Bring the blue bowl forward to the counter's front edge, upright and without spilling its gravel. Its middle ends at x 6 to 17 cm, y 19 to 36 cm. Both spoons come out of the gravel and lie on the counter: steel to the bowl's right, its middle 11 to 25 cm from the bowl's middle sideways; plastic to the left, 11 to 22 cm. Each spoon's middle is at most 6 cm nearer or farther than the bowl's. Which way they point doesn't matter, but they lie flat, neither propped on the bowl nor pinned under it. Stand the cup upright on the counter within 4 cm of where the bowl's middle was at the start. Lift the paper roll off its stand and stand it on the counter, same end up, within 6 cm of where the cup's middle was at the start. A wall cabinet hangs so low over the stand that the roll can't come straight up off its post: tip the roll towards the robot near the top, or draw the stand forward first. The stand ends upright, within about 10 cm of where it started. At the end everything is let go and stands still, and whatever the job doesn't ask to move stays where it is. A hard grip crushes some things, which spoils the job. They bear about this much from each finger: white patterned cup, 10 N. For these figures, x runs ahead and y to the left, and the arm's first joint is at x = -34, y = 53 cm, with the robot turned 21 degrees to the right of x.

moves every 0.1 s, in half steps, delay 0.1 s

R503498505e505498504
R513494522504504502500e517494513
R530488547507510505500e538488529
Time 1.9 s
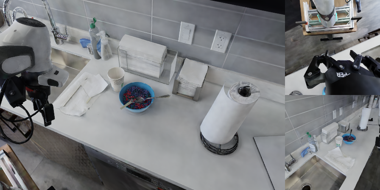C551 R414659351480595475434505575088e359554277

R553480580513518506500e564482551
R578476610515528510500e593478573
R606480631516536512500e619478597
R635490646514542513500e637486621
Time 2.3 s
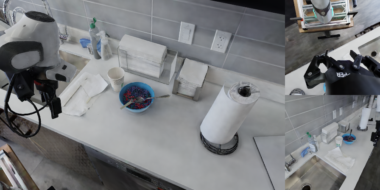C551 R421656360478596484440499580088e365553282

R668504650513548511500e650498642
R697522649508552507500e657516659
R721542642504556502500e658536669
R739560632500556496500e655558676
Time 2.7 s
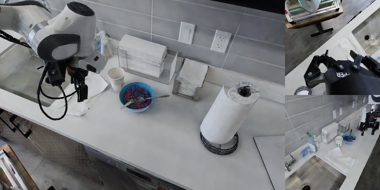C551 R440655376473596497456490589088e380551294

R675552595498540497500e612552634
R681560585495538491500e602566633
R691562579494540485500e593582633
R714566577491544477500e592600639
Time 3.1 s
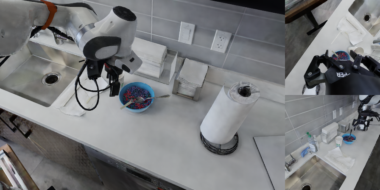C551 R473664391477597505480490598088e399559316

R721574570491542473500e588616641
R709578566487536470500e581626636
R686576566486528469500e568630625
R659566563486520469500e553624608
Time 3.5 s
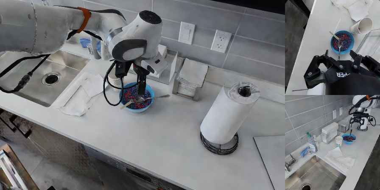C551 R503673398491599506499494600088e410571332

R629552559488516472500e541612590
R598538549490510476500e530594568
R569524539493508483500e521570548
R543512526496506489500e513546530
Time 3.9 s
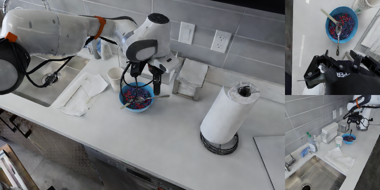C551 R520680404504600501506499600088e416585344

R526506517499504494500
R515502510
R511502507
R508502507
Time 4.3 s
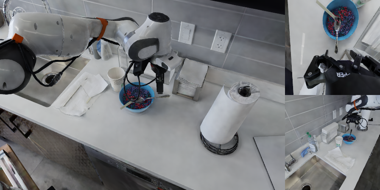C551 R523681406507600500506500600088e417588347

R507504505
R505506504
R504506502
hold
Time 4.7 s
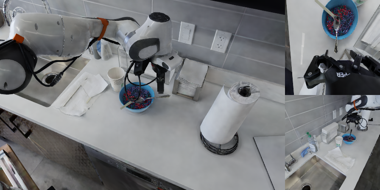C551 R524681407508600500507499600088e417589347

hold
hold
R497496499
R496496498
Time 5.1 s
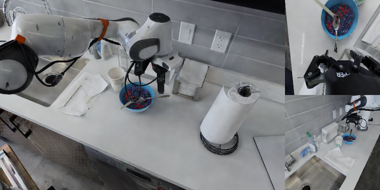C551 R525682407508600500508500600088e417590347

R496498498
R496498498
R495498499
R495498499
R494528497499500498460
R493554495499500494460
R493572495498500489460
R496562498498500489460
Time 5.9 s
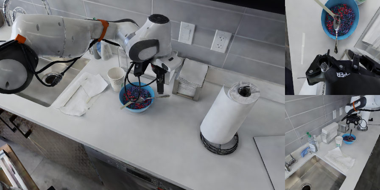C551 R524684407509600499508500600072e417590348

R498558497500498488467
R500546496501498490476
R501540495501500490485
R501536495502500492495
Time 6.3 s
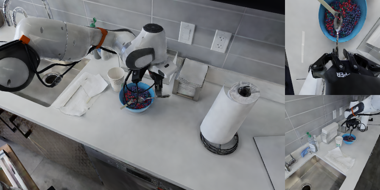C551 R523693407512599498507501600036e416592350

R501530495502500492500
R502528496502498492500
R501526497502498492500
R501524497500498493500
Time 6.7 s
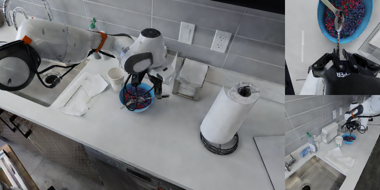C551 R523697407515599498508501600034e415593351

R501526497500498493500
R501520497501498495500
R501516497
R502510499
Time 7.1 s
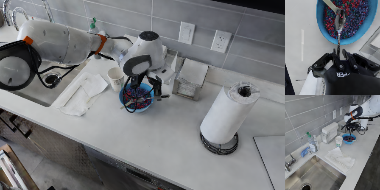C551 R523699407516599498507501600034e415593352

R502506499
R502506499
R502506499
R499506498
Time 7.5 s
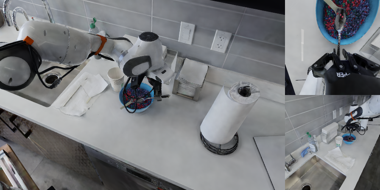C551 R523700407517599498507501600034e415594352

R497504499
hold
hold
R498496501
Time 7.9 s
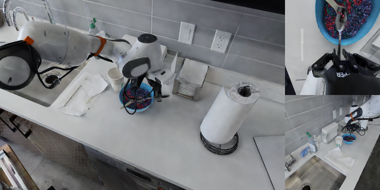C551 R523701406518598498507501600034e414594352

R498496501
R498496501
R498496501
R498496501500500500466
R498496501500500500466
R497496499500500500469
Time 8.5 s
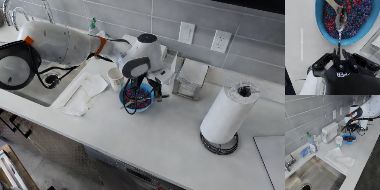C551 R523701407518598498507500600027e414593352

R497498499500500500478
R497500499500500500486
R499500498500500500486
R499500498500500500486
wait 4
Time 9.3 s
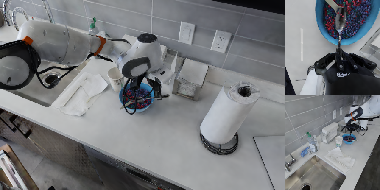C551 R523701406518598499507500600014e414593352

R509466495502498515490
R515430489501498530490
R525430463501496534490
R538442438503492529490
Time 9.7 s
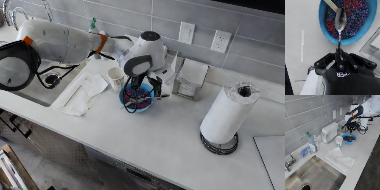C551 R523697405512599498506501600014e416592350

R538470427502490524490
R532496419502488520490
R527508422501488518490
R524512421500488516490
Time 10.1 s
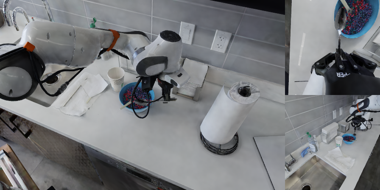C551 R529691393502600500501500600014e422591344

R515508445498490513490
R514506441499490514490
R516506435499490514490
R520506423499488514490
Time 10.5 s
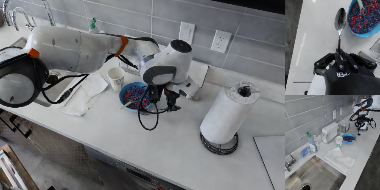C551 R532692383498600499496501600014e426591341

R519504438500492512490
R520510435500492512490
R519518433501492513490
R521524432499490514490
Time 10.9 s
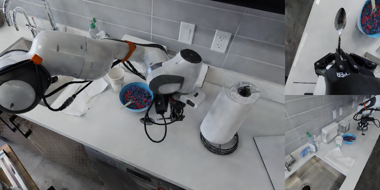C551 R535693371494600499489500599014e429591337

R521548437500490512490
R522568443499492510490
R522582455498492508490
R519568473499496505490
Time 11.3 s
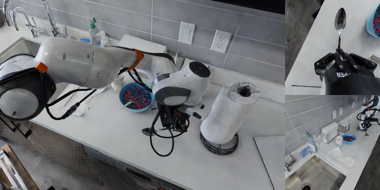C551 R537698361489599499484499599014e433592334

R522564482
R526556489499498498490
R527552491
R526550489
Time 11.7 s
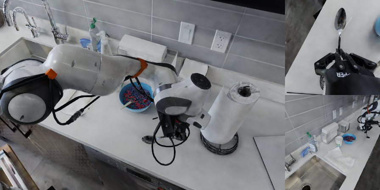C551 R536706358487599498482499598014e435596333

R524546490500500500490
R524542490
R524538490
R525534492499500498490
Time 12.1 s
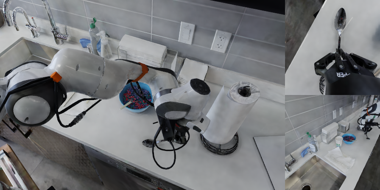C551 R537711357487599498481500598014e436598334

R527534494
R525534495
R526530497
R524524498
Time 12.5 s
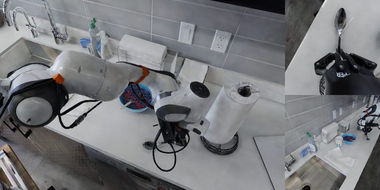C551 R537714355487599497480500598014e437599334

R524520498
R525516499
R525516499
R523516500
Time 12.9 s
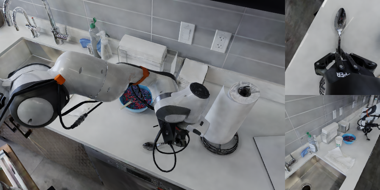C551 R537714355487599497480500598014e437600334

R521514500
R517508502
R510500506
R504496507
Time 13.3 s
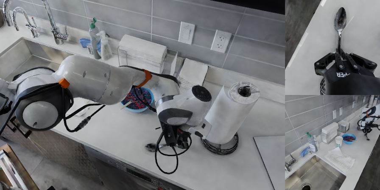C551 R540717355488599498481500598014e439603333

R498494504
R494496501
R492496498
R492496498
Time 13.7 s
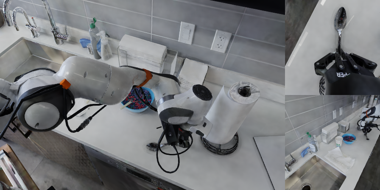C551 R541717355489599498480500598014e440604333

R494496497
R496496498
R496496498
R497496499
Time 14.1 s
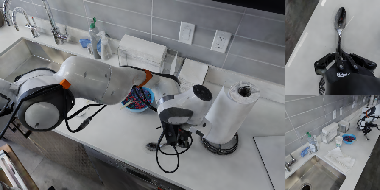C551 R540717355488599498480500598014e440604333

R499496498
R499496498
R499496498500500500520
R499496498500498500520
R499496498500498500520
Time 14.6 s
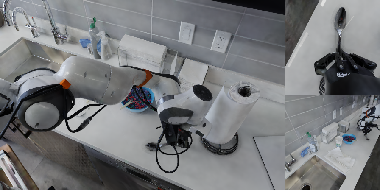C551 R540717355488599498481500598014e440604333

R499496498500498500512
hold
hold
R496502498
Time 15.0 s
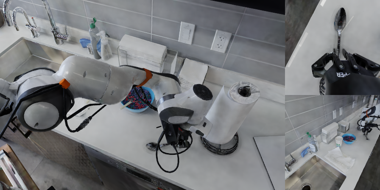C551 R540716355488599498481500598034e439603333

R496502498
R496502498
R496502498
R496502498
hold
R497460499
R497420502
R478404522507496500500
R459402540514492501500
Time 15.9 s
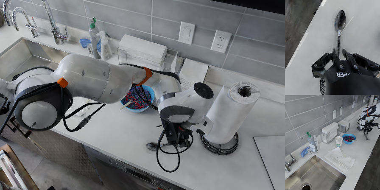C551 R540712356488599498480499598034e439601333

R436430558520488502500
R422458568524486502500
R419480572525488504500
R424490572526488501500
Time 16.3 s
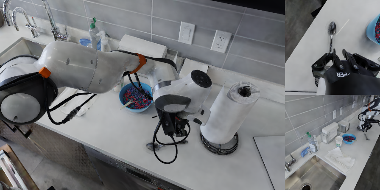C551 R535701362487599505474492596034e434592332

R430492571527490498500
R437490567528490496500
R438486568528490496500
R438484568528490496500
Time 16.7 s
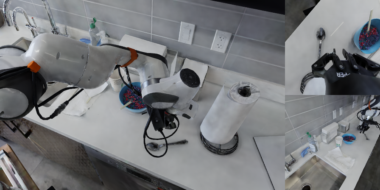C551 R522699374483597517467478592034e429585331

R442484564526492497500
R460488546520496495500
R468490537518496494500
R477492532516498495500
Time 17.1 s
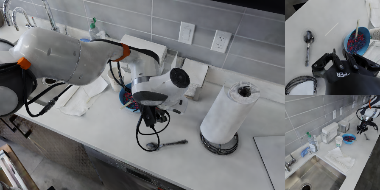C551 R514697382480595526462469587034e425580330

R480492530514498496500
R484494528513500495500
R491494524510502494500
R494496522510502494500
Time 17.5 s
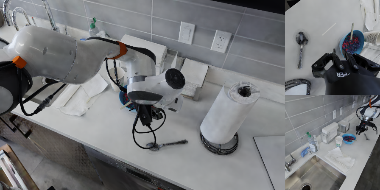C551 R509696386479593531459463584034e423578329

R497496518509502495500
R497496518509502495500
R499496519509502495500
R501496518508504493500
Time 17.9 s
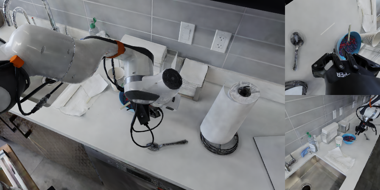C551 R506696389478591534458460581034e422577328

R507498512506504494500
R508498507504506495500
R512500505504506495500
R514500504503506494500
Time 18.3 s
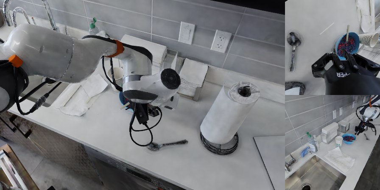C551 R504695390478591535457459580034e422576328

R514500504503506494500
R514500504503506494500
R509500504502504496500
R506500503
R504500502
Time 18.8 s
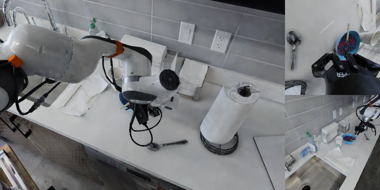C551 R506695391480591536458459581034e422576328

hold
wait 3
R497516506
R495530512
R495540515
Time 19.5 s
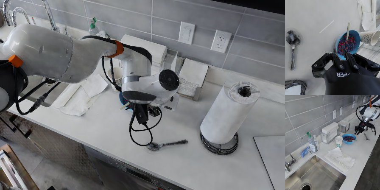C551 R506695391481591537458458581034e422576328

R496544514
R501544513498498501500
R504540511
R506536510
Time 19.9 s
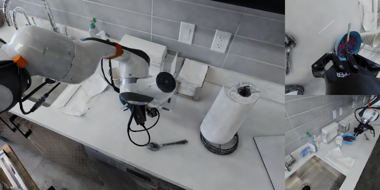C551 R503700393480591537458458580034e422577329

R509532511
R510530513499498498500
R510530513
R511526512
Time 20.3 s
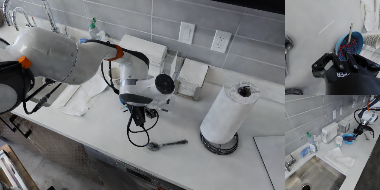C551 R503703394480591537458458580034e423578330

R512522509
R514516508
R514514508
R514512508
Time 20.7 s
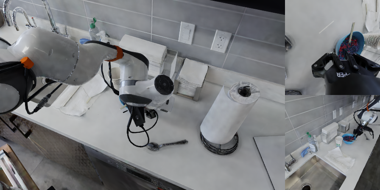C551 R502704394480591537457458580034e423579331

R513512506
R512510505
R508506502
R504502500
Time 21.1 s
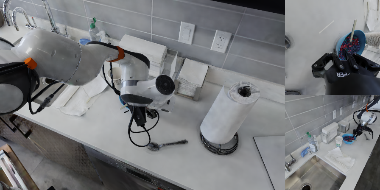C551 R504705395480591537457458580034e424581332

hold
R499496498
R498496497
R496496498
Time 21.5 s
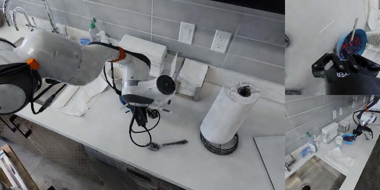C551 R505706395481591537457459580034e425581332

R495498499
R493498500
R493498500
R493498500
R495498499
R495498499
R495498499
R496498498
R496498498
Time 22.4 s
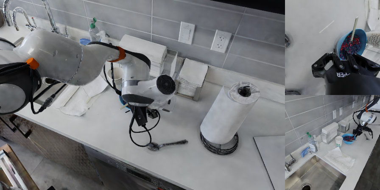C551 R505706395480591536457459580034e425581332

R497498499
R497498499500500500466
R497498499500500500466
R497498499500500500469
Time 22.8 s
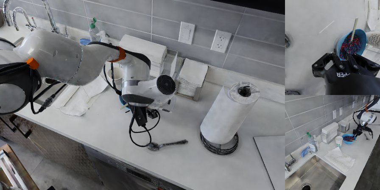C551 R504706395480591536457459580032e425581332

R499498498500500500478
R499498498500500500487
hold
hold
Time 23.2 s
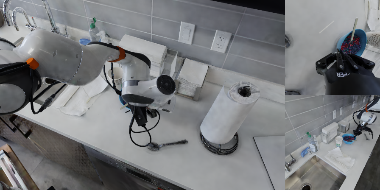C551 R504706395480591536457459580004e424581332

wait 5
R497476490
R495456484
R488456456
R482458434
R481464435
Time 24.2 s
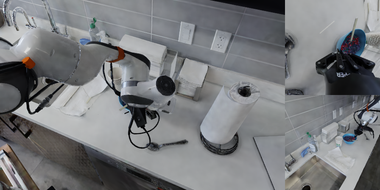C551 R504705393480591536457459581004e424580331

R478468427
R476470424
R480472433
R483470427
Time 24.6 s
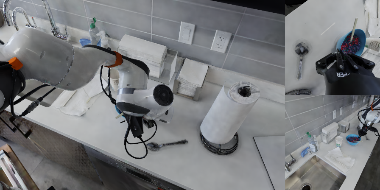C551 R500704380479591535458460581004e421575327

R485470423505498497497
R489470433504498495497
R490470432504498495497
R492470438504498495497
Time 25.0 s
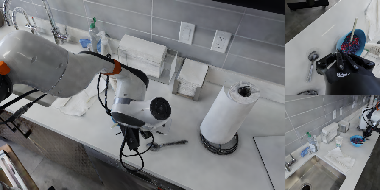C551 R496704368478591535458459581004e419571322

R495470443503498494497
R501472453503500494497
R505480465503500494497
R509488476503500494497
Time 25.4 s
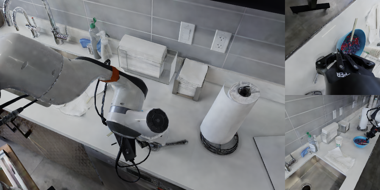C551 R493704359477591536458458581004e418568319

R513492483502498492497
R516494488502500492497
R518494492502500492497
R519496493503500494497
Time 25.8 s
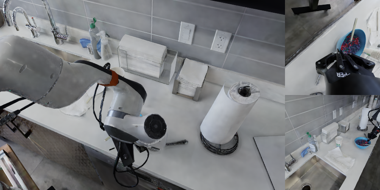C551 R492705356477591535458458580004e417568318

R519500489503500494497
R518504487503502494497
R520502491503502494497
R520500495500502493497
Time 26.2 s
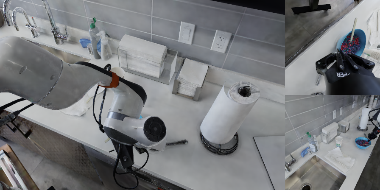C551 R491706354477590536457457580004e417567317

R520500495500502493497
R521498497500502493497
R521498497500502493497
R521498497500502493497
R520498498
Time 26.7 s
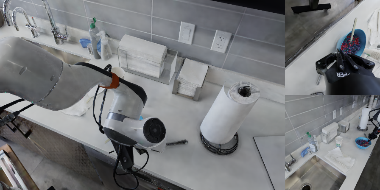C551 R491706354478590536457457580004e418567317

R514498501
R510498501
R506498503
R504498502
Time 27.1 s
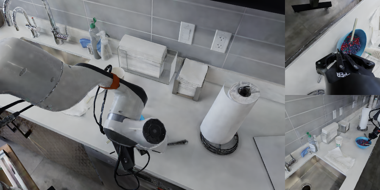C551 R493706353480591536457458580004e418567317

R502498503
R502498503
R502498503
hold
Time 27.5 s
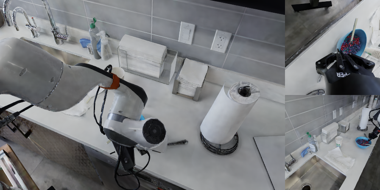C551 R494706353481591537457459580004e418567317

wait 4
R501498502501500502530
R501498502501500502530
R501498502499500503529
R495504499499498503520
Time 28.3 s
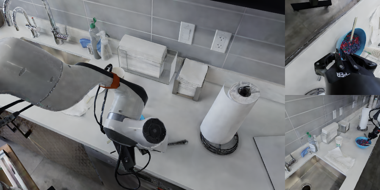C551 R495705354482591537457458580019e418567316

R491510496498498504511
R490512494
R490512494
R493512495
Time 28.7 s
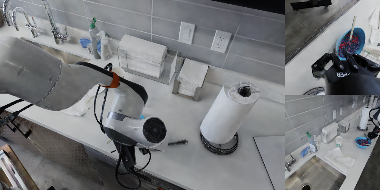C551 R495704354481591538456458580035e418567316

R494510494
R497508495
R500504496
hold
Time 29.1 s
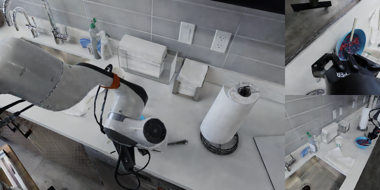C551 R494706354480591537457458580035e418567317

hold
R510460485
R517422469
R509402467496496498500
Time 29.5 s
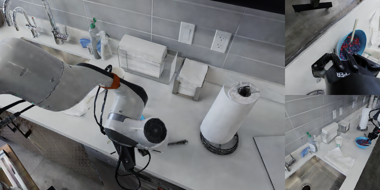C551 R494705353479591536456459580035e417567316

R496392472493490495500
R468412489486480492500
R445434502480474489500
R427454510476468486500
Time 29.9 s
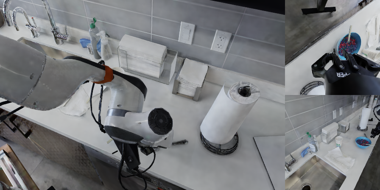C551 R495693347479594529448465578035e412562312

R419466512476466486500
R423468510477466484500
R428468507477468481500
R434468506479470480500
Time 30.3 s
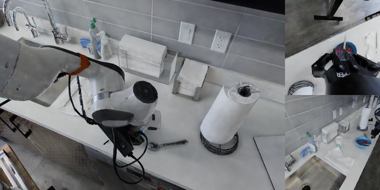C551 R486689348479597512434476571035e405559309

R441470509483472482500
R447472512488476484500
R463480512495486487500
R469482511498488489500
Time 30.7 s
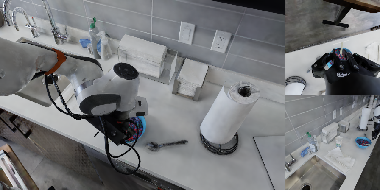C551 R477685348484599495421491561035e397555305

R474486511498490489500
R474486511497490490500
R473486513497490490500
R472486516498490492500
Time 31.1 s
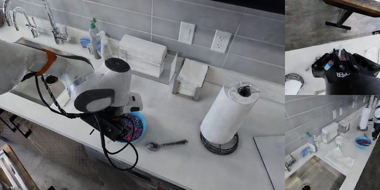C551 R474684347487599491418495556035e395554303

R471484514498490492500
R473484513500492493500
R479486512501496495500
R481488511504498495500
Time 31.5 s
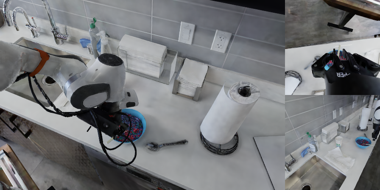C551 R472683348490599486414499551035e393554302

R485490511
R487492510
R488492511
R488492511
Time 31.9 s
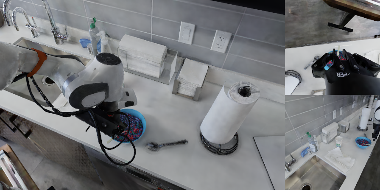C551 R471683348491599486414499551035e392553302

R490492510
R493494508
R498498504
hold
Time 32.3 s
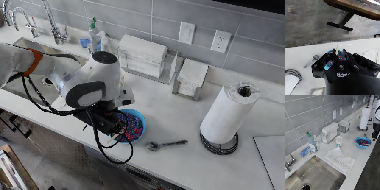C551 R470682349492599487414499551035e391553300

hold
R504502500
R504502500
R504502500
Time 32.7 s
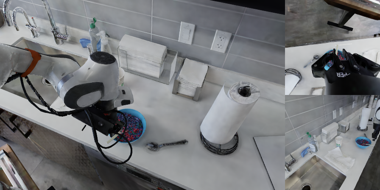C551 R469682349493599488414500551035e391553300

R504502500
R504502500
R504502500
R504502500
R502532499495500503500
R500556500491500505500
R500572500490500506500
R499562503491500505500
R500556504491500505500
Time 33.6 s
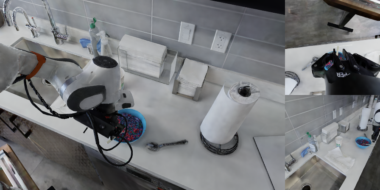C551 R469688348491598485414500551035e393554303

R501546509493500504500
R502538511495500503500
R502534511496500505500
R502530511
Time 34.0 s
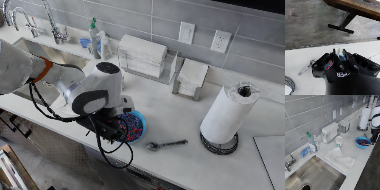C551 R468694348490598482413501550035e396555308

R503526512
R503524512498502504500
R501524513
R499524514
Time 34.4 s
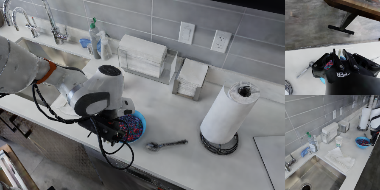C551 R468698347489597479413501550035e399557311

R499520514
R499514514
R499508514
R498504517
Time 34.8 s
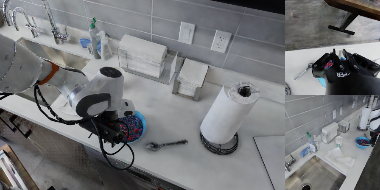C551 R468700347489597478413501550035e400558313

R498504517
R498504513
R500504507
hold
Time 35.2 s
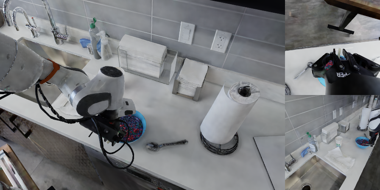C551 R468701349488597479414500551035e400558313

hold
hold
R498498497
R496496498
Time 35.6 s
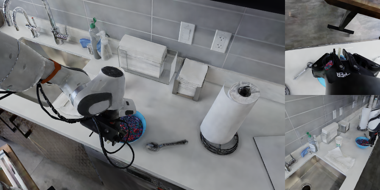C551 R469701349488597479414500551035e401558314

R496496498
R496496498
R496496498
R496496498
R496496498
R496496498499498503465
R499496498499498503465
R500496500498500501468
R500498500500500500477
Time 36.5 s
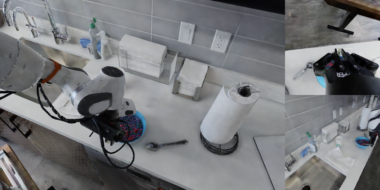C551 R468701349487597479413500550023e401558314

R500498500500500500487
R500500500500500500492
R500500500500500500492
R500500500500500500492
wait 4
R496460498512500493492
R492422493524500486492
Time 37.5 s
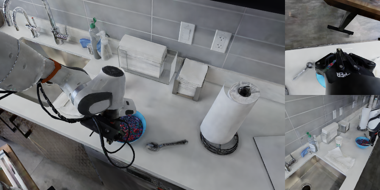C551 R468701349487597479413500550008e400558313

R471422514532492484492
R447438533537486481492
R445468532530486485492
R435496547527484487492
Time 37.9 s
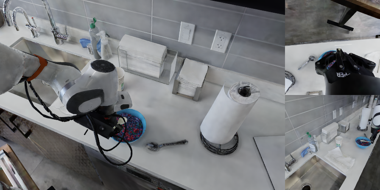C551 R467690352494599490412499547008e393554304

R433514560525482488492
R435522568525482488492
R436534569523480489492
R439542566522480487492
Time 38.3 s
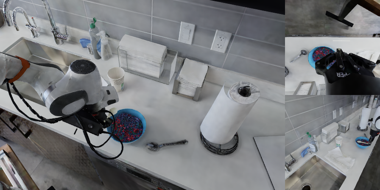C551 R457691361499600501408498539008e388552300

R451540551519484489492
R463558540514486492492
R476574530509490492492
R486582524506490494492
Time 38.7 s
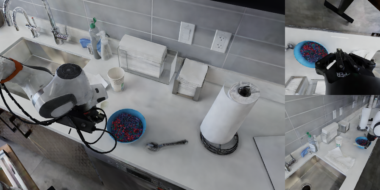C551 R449696370501599510405498531008e388553302

R493584516503492494492
R500576512500494493492
R505564509500496493492
R509552508499496494492
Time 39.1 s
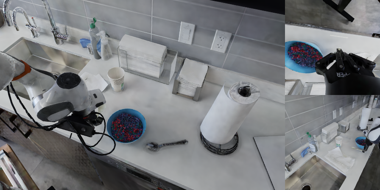C551 R445706372500599513404497528008e391555312

R512542509500496493492
R516536507500498493492
R516532504500498493492
R517530502499498494492
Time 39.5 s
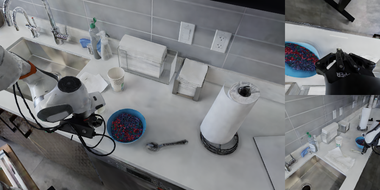C551 R444711373500599513404497527008e393557317

R520530498499500494492
R520528498500500493492
R520524498500500493492
R520518495499500491492
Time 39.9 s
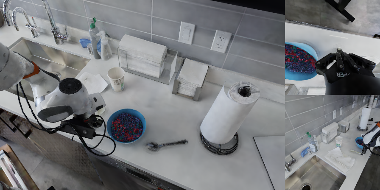C551 R444714374500599513403496526008e395559320

R520514495498500492492
R520510495499500494492
R519508496499500494492
R519508496499500494492
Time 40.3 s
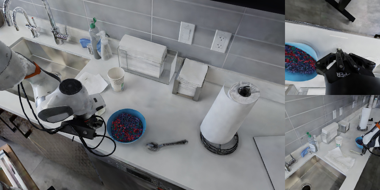C551 R444715374500599513403497526008e395559321

R518510494499500494492
R513508495
R509506495
R505502497
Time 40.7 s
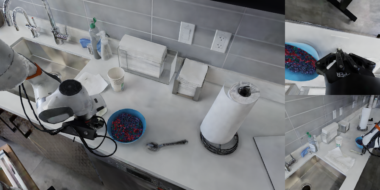C551 R446716374503599512403499526008e396560322

hold
hold
hold
hold
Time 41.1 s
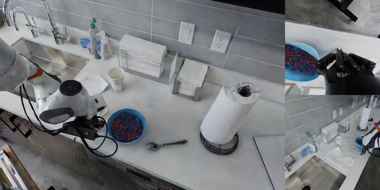C551 R446716374503599512403500526008e396560323

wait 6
R497498499500500500526
R497498499500500500526
R497498499500500500525
R497498499500500500516
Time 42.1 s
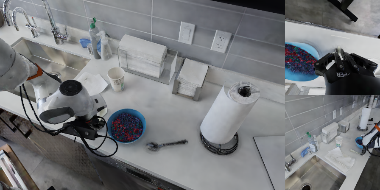C551 R447716374503599512403500526022e396560323

R497498499500500500507
hold
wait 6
R501454509
R505410516
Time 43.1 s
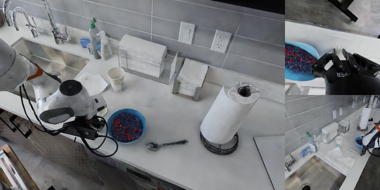C551 R447716374504599512403501525034e396560322

R513390543508498502540
R516384567516494504540
R522408582521490504540
R531436589522486501540
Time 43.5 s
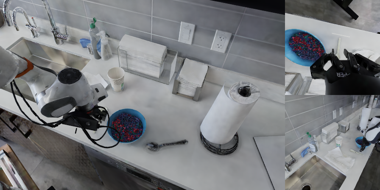C551 R450704378505599515403501524045e392556314

R535462593522482501534
R525486571513486502525
R526492577513484502517
R532494583514484501508
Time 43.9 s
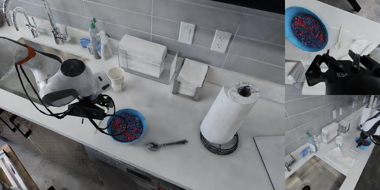C551 R455693389505596527401500517084e391555312

R539490595517482502500
R534498578513486502500
R539498579514486504500
R540498585515484503500
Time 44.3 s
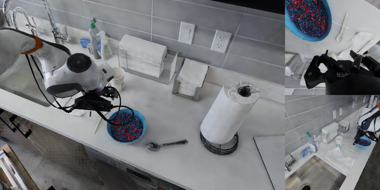C551 R459689399504594535401500510088e392556315

R543494591517484502500
R536500578515486503500
R531504574513488502500
R526508566511488503500
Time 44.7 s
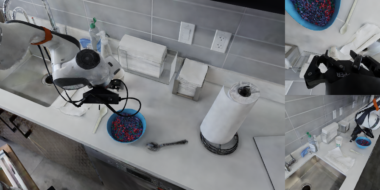C551 R464685408502591542400500504088e394558319

R523508563511488503500
R521510557511490503500
R518512552509492504500
R515514547509492504500
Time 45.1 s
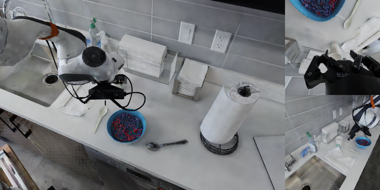C551 R467683414501588547400501500088e396559321

R513516543506494503500
R511516540506494503500
R511516540506494503500
R510516541506494503500
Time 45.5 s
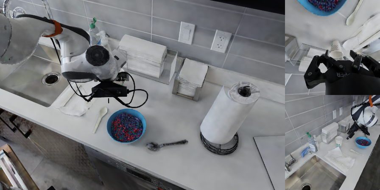C551 R468682417501587549400502498088e397560323

R508518534505494504500
R505520529505496504500
R502522524503496505500
R501522522503496505500
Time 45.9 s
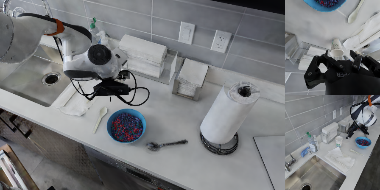C551 R469681419500586550400502497088e398561323

R500522521503498505500
R500522521
R501520518
R504516514
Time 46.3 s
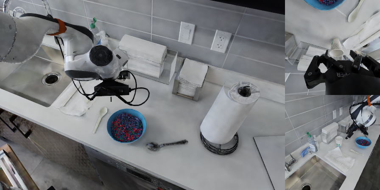C551 R469682421499586551400501496088e399562324

R502508508
R502502503
hold
R498494497
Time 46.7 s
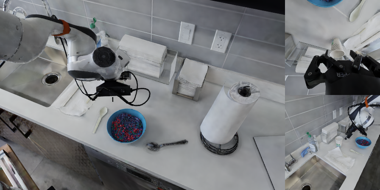C551 R470684422498586551400500496088e400563327

R496494498
R495496496
R495496496
R495496496
R495496496
R495496496
R495496496
R495496496
R495498496
R495500496
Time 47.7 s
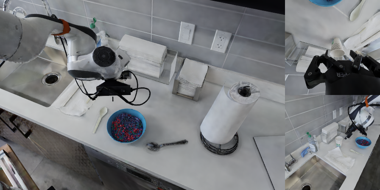C551 R470684423498586552400500496088e400563326

R495502496
hold
hold
hold
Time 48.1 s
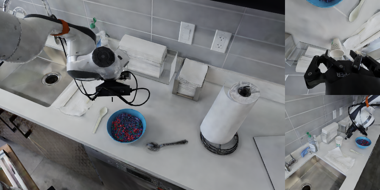C551 R469684422498586551400500496088e400563326

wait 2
R500522521504500500500
R499544542512498500500
R500564556513498499500
R512568553511500498500
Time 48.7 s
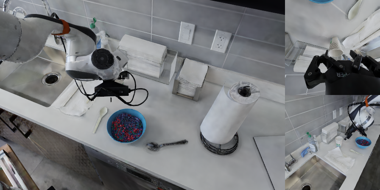C551 R467685424496584555400498495088e400563327

R524570553509502495500
R529562550509502495500
R530556547509502495500
R530550543508502493500
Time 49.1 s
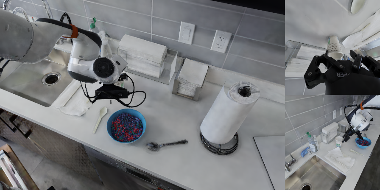C551 R465691429494581559400497494088e403567332

R529544539506502494500
R528540532504504495500
R526538529502504496500
R524536525501504495500
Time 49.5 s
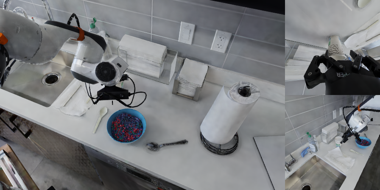C551 R465696434494578563400498494088e406571335

R524536525501502495500
R521538525501502495500
R524534521
R523530516
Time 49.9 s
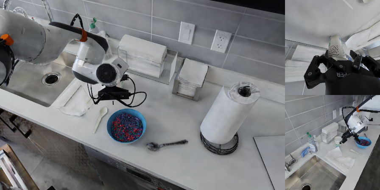C551 R465698436494577564400498493088e408572337

R523526512
R522524510500504496500
R523522508500504496500
R520520507
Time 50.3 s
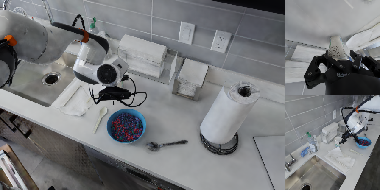C551 R466699437495576564400499494088e408574338

R515516505
R509508504
hold
hold
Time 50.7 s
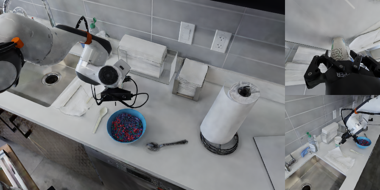C551 R468702438497577564400500495088e410576339

R497494499
R496496498
R495496496
R495496496
R495496496
R495496496
R495496496
R495496496
R495496499
R492498502
R490498506
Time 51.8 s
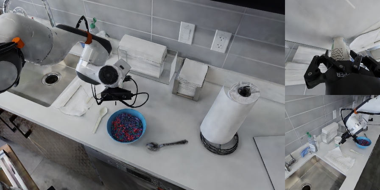C551 R468702439497576564400500495088e410576339

R491498508
R492500507
R496500505
hold
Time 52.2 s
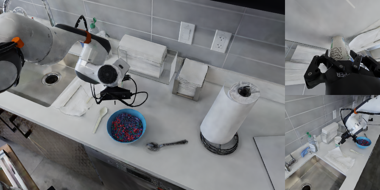C551 R467701440496576564400500495088e410576339

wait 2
R499500505
R498500508
R500500507498502501492
R501500506498502501492
R505500504498502501494
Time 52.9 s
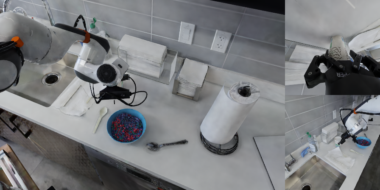C551 R466701440497577564400500494083e410576340

R506500503
R506500503
R506500503
R506500503
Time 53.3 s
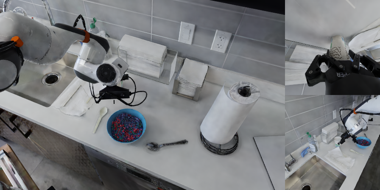C551 R467701440497577564400500495080e409576340

R504502502
R501504502
R500504500
R500480500
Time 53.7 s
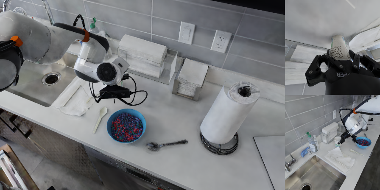C551 R467701441497577564400500495080e409576340

R500454500
R508438491503502501500
R514428480503504501500
R529444455503508501500
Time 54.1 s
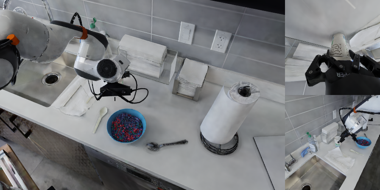C551 R469696441498577563400501496080e408575339

R540466433502510503500
R534484432500510504500
R537492428501510506500
R540492426503512505500
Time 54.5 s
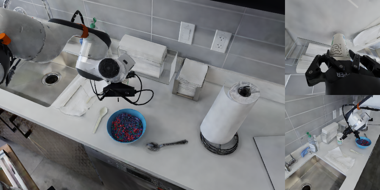C551 R476692436503577563400503502080e407572336

R532490435504510507500
R537486432506512506500
R540484433507512505500
R532484440507510505500
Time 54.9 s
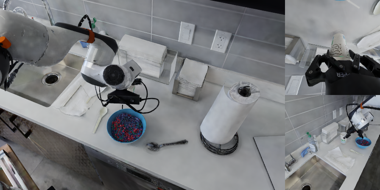C551 R486693425508578561401502510080e409571333

R536486438507510505500
R535486440506508503500
R532486444506508503500
R518486459508504502500
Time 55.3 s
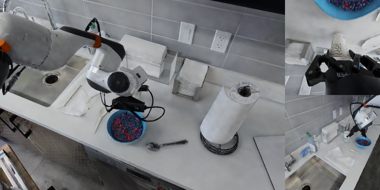C551 R494693416512579561402502517080e411571331

R505498472508502502500
R493508483508498502500
R490516487508496502500
R492520491505496501500
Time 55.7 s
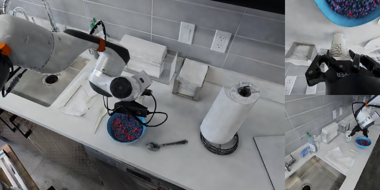C551 R497693412514578561402501521080e412571330

R496522493505496501500
R499522494505496501500
R500522496507496500500
R502520496506496499500
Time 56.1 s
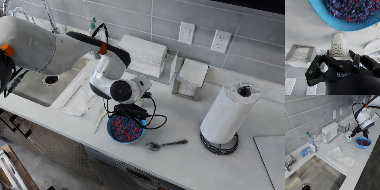C551 R497697411513579560402500521080e413571331

R503518498506496499500
R504510502506496499500
R504506502507496500500
R504506502507496500500
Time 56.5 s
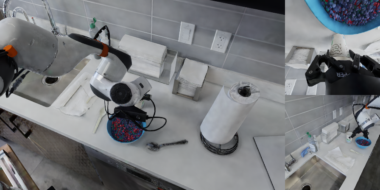C551 R497698410513579560402500521080e413572331

R504506502507496500500
R504506502506496499500
R503506505506496499500
R503506505506498499500
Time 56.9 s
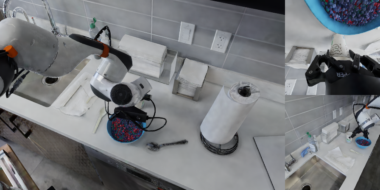C551 R497698410513578561402500521080e414572331

R502506503
R502504503
hold
hold
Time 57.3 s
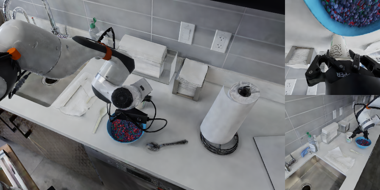C551 R497699410513577563402500520080e415573331

R499496503
hold
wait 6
R499498498500500500508
R499498498498500501508
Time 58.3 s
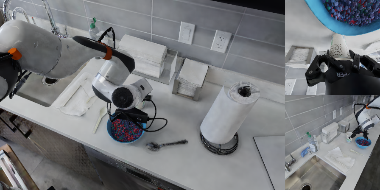C551 R497699410513576563402500520081e415573331

R499498498500500500506
hold
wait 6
R490470459489500502500
R482440420480500505500
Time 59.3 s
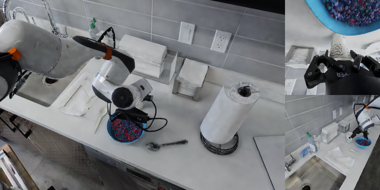C551 R497699410513576563402500520088e415573331

R477414389473502506500
R470394376472504507500
R491390385479514508500
R515396399488522507500
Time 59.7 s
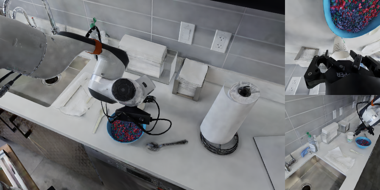C551 R499688396513584553402502521088e409565323

R547406413495532507500
R570414422498536508500
R586418429500538507500
R597418437500538504500
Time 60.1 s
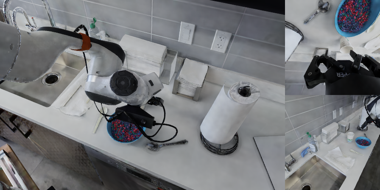C551 R509673382520586548407502536088e403559314

R608416442500538504500
R611414445500540504500
R615414443502540503500
R619416442502540503500
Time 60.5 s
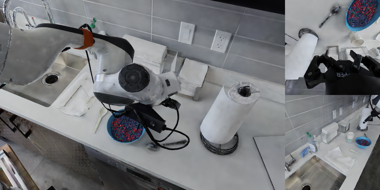C551 R524659371530585544416502554088e403558311

R621420441500540504500
R625424441498540504500
R632428449498538504500
R636434456498538501500
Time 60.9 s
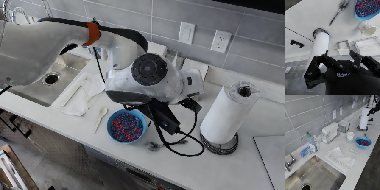C551 R541644361538584539429500570088e406559310

R631448475497532499500
R623464489499528498500
R614476501498522497500
R590488508497516499500
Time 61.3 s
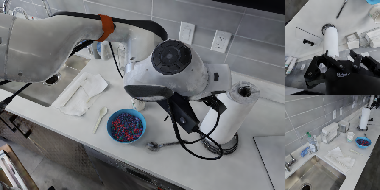C551 R557633354546582535441499581088e412563313

R581494513499514498500
R573494513499512498500
R566494515502510499500
R560496516502508499500
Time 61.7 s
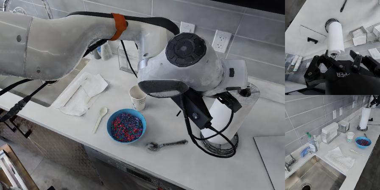C551 R567630354551580531446501584088e418567316

R551500517502508499500
R544502516500506500500
R540506516
R537506516501504502500
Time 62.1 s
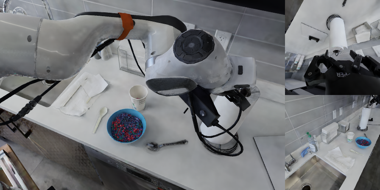C551 R572628354553579531449501586088e421570318

R534506515
R534506515501504502500
R530508515
R522510515
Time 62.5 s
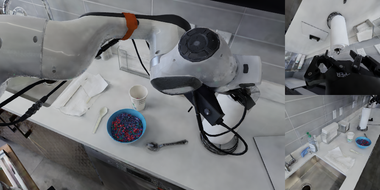C551 R576627354554578530451501587088e423572319

R516512516
R513514515
R511514515
R511514515
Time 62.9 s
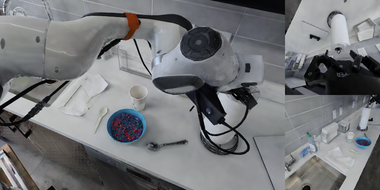C551 R577627354555578530451501587088e424573319

R511512512
R509508508
R507504505
hold
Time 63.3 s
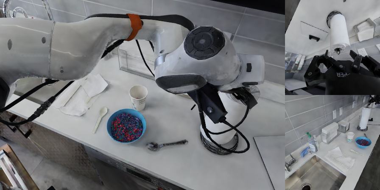C551 R578629356554579530451500587088e426575320

hold
R497496499
R496498500
R496500500
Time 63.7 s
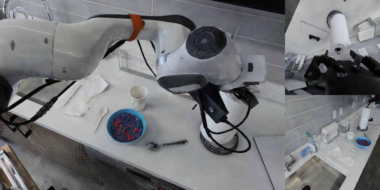C551 R579628356554579529451500587088e426575320

R494500501
R494500501
R494500501
R494500501
R496500500
R495500499
R495500499
R499530503499494503500
R502558508497488506500
R508578509493484508500
R512570505494484506500
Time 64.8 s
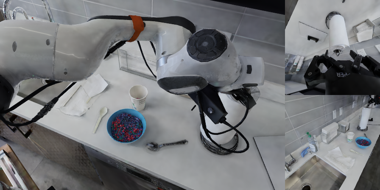C551 R578632357551580531449499586088e427576320

R529558511494488501500
R541542515495492499500
R546532520496494498500
R547528521496496498500
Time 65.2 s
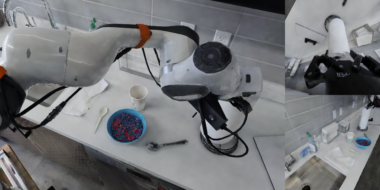C551 R578640358547582532446498584088e430579320

R545526518
R541522515
R539520512
R537518511
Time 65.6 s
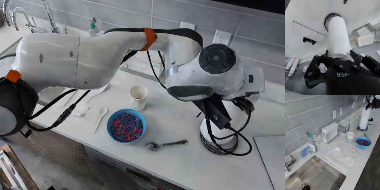C551 R582644360547582532445499583088e434584322

R534518510
R532518511
R528516512
R524512509
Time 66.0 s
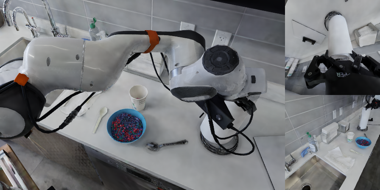C551 R584645361547582532445499583088e436587322

R520510507
R517508506
R516506504
R516506504
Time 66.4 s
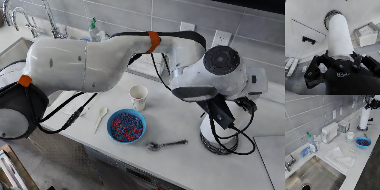C551 R585646362547582532445499583088e437588322

R514506504
R511506503
R505504501
hold
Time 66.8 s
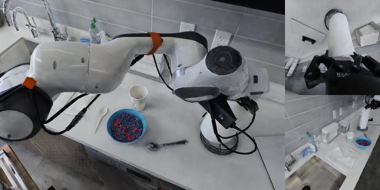C551 R587646362547582532445500583088e438590322

hold
hold
hold
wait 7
R497500502500500500460
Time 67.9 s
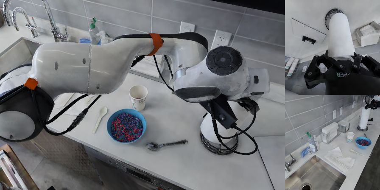C551 R587647362547582531445500583088e439591322

R497500502500500500460
R497500502500500500460
R498502501500500500460
R498502501500500500460
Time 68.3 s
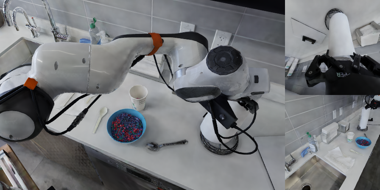C551 R587646362547582532445500583082e439591322

R498502501500500500460
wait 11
R493454495502500496490
R488406491506500494490
R485358486509500492490
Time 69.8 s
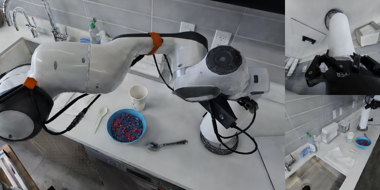C551 R587645362548582532445500583082e438590322

R484326481511500491490
R481316476513498495490
R481320476511498496490
R486324471513498495490
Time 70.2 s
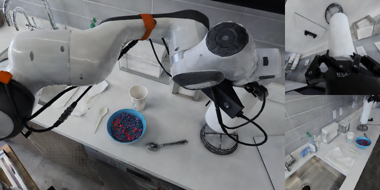C551 R585623360551578536445498583082e434583319

R491328468515500494490
R488342451520500491490
R483352438528500488490
R474360434529500486490
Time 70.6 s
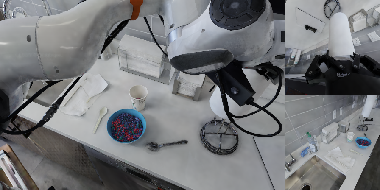C551 R582602357554574541445493583082e431577315

R462366434525496483490
R455356454515496482490
R452346473506496483490
R439370498496492486490
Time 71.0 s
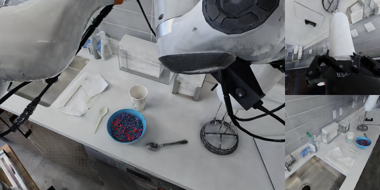C551 R579582347559564549446486583082e425570309

R425402514486486492490
R428438519482486497490
R422468525479484500490
R417486525478482501490
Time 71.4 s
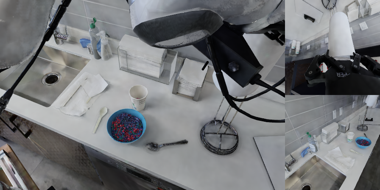C551 R569565348559562551441490580082e417564306

R410496524477478504490
R424496516480482502490
R423500515482480501490
R419508517481478499490
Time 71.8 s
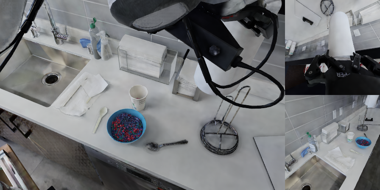C551 R558565354553568551434495575082e410560305

R413516521481476499490
R428508516486480499490
R429514518487480498490
R428522519489480497490
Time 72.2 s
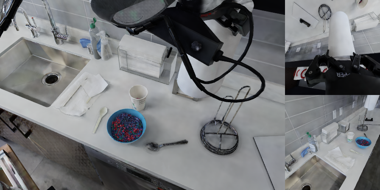C551 R548569358547572551428497570082e404557303

R422530522489478497490
R437520516491482496490
R438520517493484495490
R439522519493484492490
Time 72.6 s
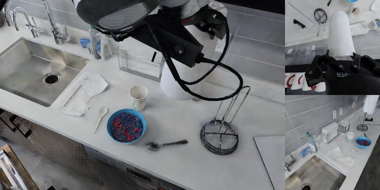C551 R536576363539575553421497562082e398555299

R435526524493482492490
R450518517495484491490
R447518517494484490490
R447518517494484490490
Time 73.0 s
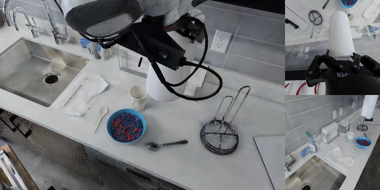C551 R526583368532577555416496554082e392553296

R440522521494482490490
R454512517496486489490
R456512521496486489490
R454514524496484489490
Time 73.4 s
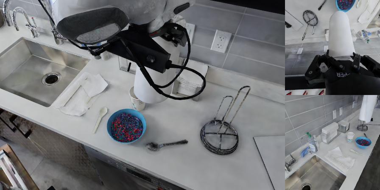C551 R518589373527578556412495548082e389552293

R449518532496482489490
R465508523496486489490
R466504529497486488490
R467504535497486488490
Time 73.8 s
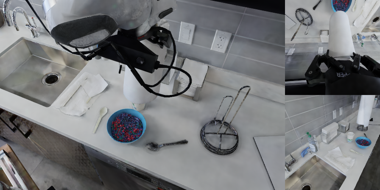C551 R507596379520579558408495539082e385552291

R462506545497484488490
R475498537500488488490
R478496543500488488490
R480494549502486487490
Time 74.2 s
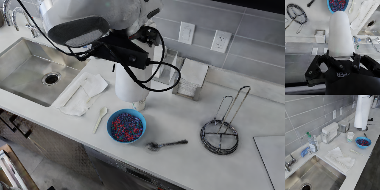C551 R500601386516580558406495532082e384552291

R475496561503484489490
R484490553505488488490
R485490557505488488490
R486492564505488488490
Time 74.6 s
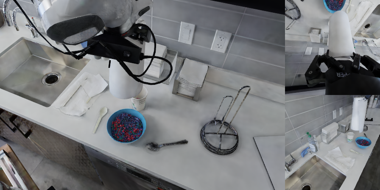C551 R492605394511580559403495524082e384552291

R482496573505486488490
R493494564505488488490
R495496568503488489490
R495498570504486491490
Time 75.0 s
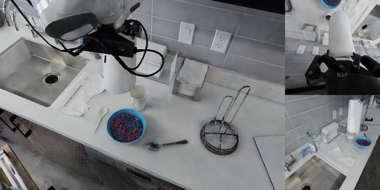C551 R485608403507580560402496518082e384552293

R491500579506486490490
R501494569506488490490
R500496572505488488490
R499496577505486488490
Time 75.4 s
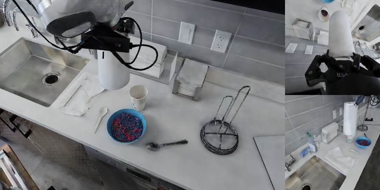C551 R478612412502579561401495510082e385552296

R494496585506486490490
R504490574506488490490
R511506570506490490490
R515522565506490490490
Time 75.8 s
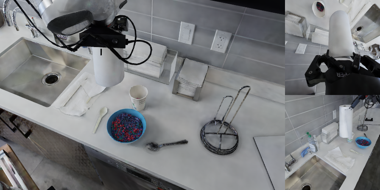C551 R471616421497579561400495502082e386552300

R517528562506492490490
R524546549506496490490
R530558536506498490490
R533568525506500490490
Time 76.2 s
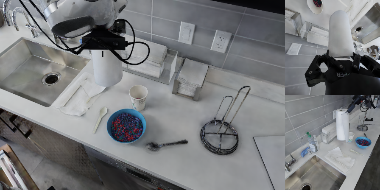C551 R468623427495579561400495498082e388553304

R535550517505500488490
R534550515505500488490
R531552514506500490490
R531558514506500490490
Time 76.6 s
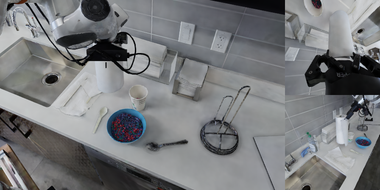C551 R469637428495579562400496497082e390554309

R531550514504500491490
R532544516504502491490
R533534518506502490490
R533526518506500490490
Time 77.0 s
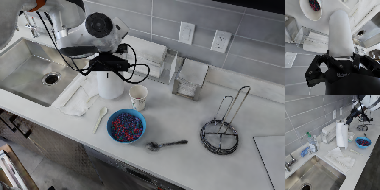C551 R469648428495578562400495498082e392556313

R533520518506500490490
R533512518505500488490
R533506518505500488490
R533502518504500491490
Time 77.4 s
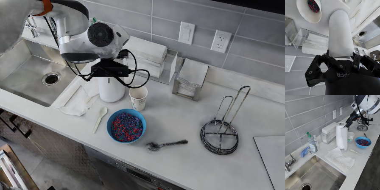C551 R469654428495578562400495497082e393557315

R532498516504502491490
R532500516504502491490
R532506516504502491490
R532506516503500489490
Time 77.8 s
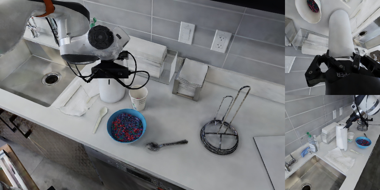C551 R469656428495578563400496498082e394557316

R533506513501500490490
R533506513501500490490
R533506513499500491490
R534506510499500491490
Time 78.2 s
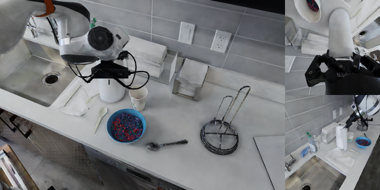C551 R469656429495577564400496497082e394557316

R534506510499500491490
R534506510499500491490
R531506510500502493490
R525506507
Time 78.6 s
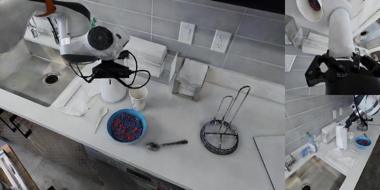C551 R470656430497577564400498497082e394557317

R518506503
R512506500
R509506499
R505506497
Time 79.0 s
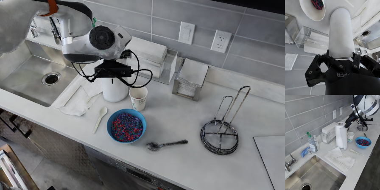C551 R472656431498577564400499498082e395558318

R503506498
R503506498
R503506498
R503506498
R503506498
R501506497
R501506497
R501506497
R501506497
R501506497497500499514
R501506497497500499507
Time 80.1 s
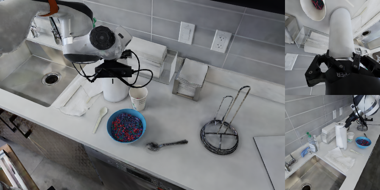C551 R473656431498577564400500498082e395558318

R501506497497500499507
hold
R494488501
R493476504
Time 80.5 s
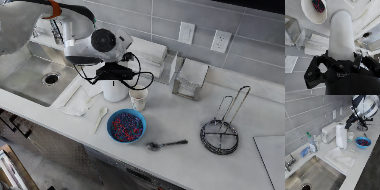C551 R474660430499578562400500498088e396559320

R493472504
R491476501
R489482497
R488488495
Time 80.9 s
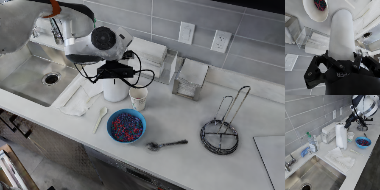C551 R474658431500578563400502498088e396559320

R488494495
R487480466
R491464436
R494446411
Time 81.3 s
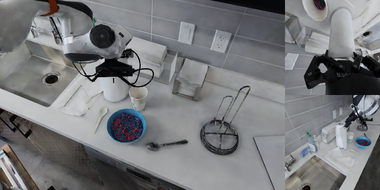C551 R474656431500577563400501498088e395558319

R497434395
R494430390
R490430390
R486454420
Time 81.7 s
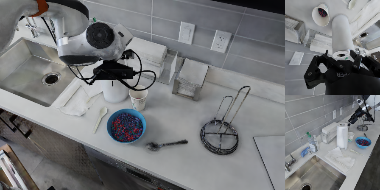C551 R475646417500578563400501498088e391554307

R485476451
R487496478
R492508491
R498512497
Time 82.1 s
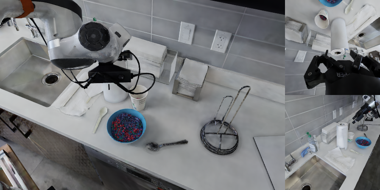C551 R473640409499577564400500498088e387552299

R499508498
R503504501
R504500502
R504500502
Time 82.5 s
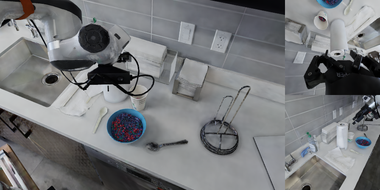C551 R473642409499577563400500498088e387552299

R504500502
R504500502
R504500502
R502500503
R502500503
R502500503
R502500503
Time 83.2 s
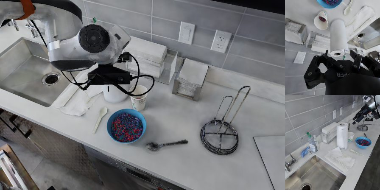C551 R473642409499577563400500498088e387552299

R504500502
R504498502
R504498502
R504498502
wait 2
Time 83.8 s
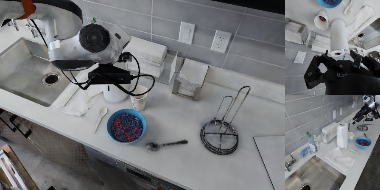C551 R473642409499577563400500498088e387552299

hold
hold
hold
hold
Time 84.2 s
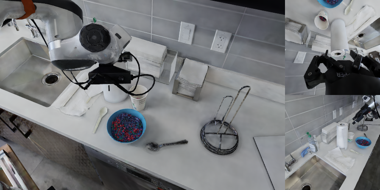C551 R473642409499577563400500498088e387552299

hold
hold
hold
hold
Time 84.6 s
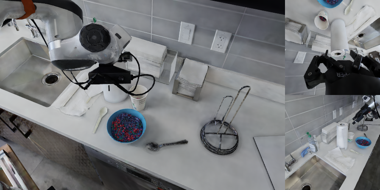C551 R473642409499577563400500498088e387552299

done
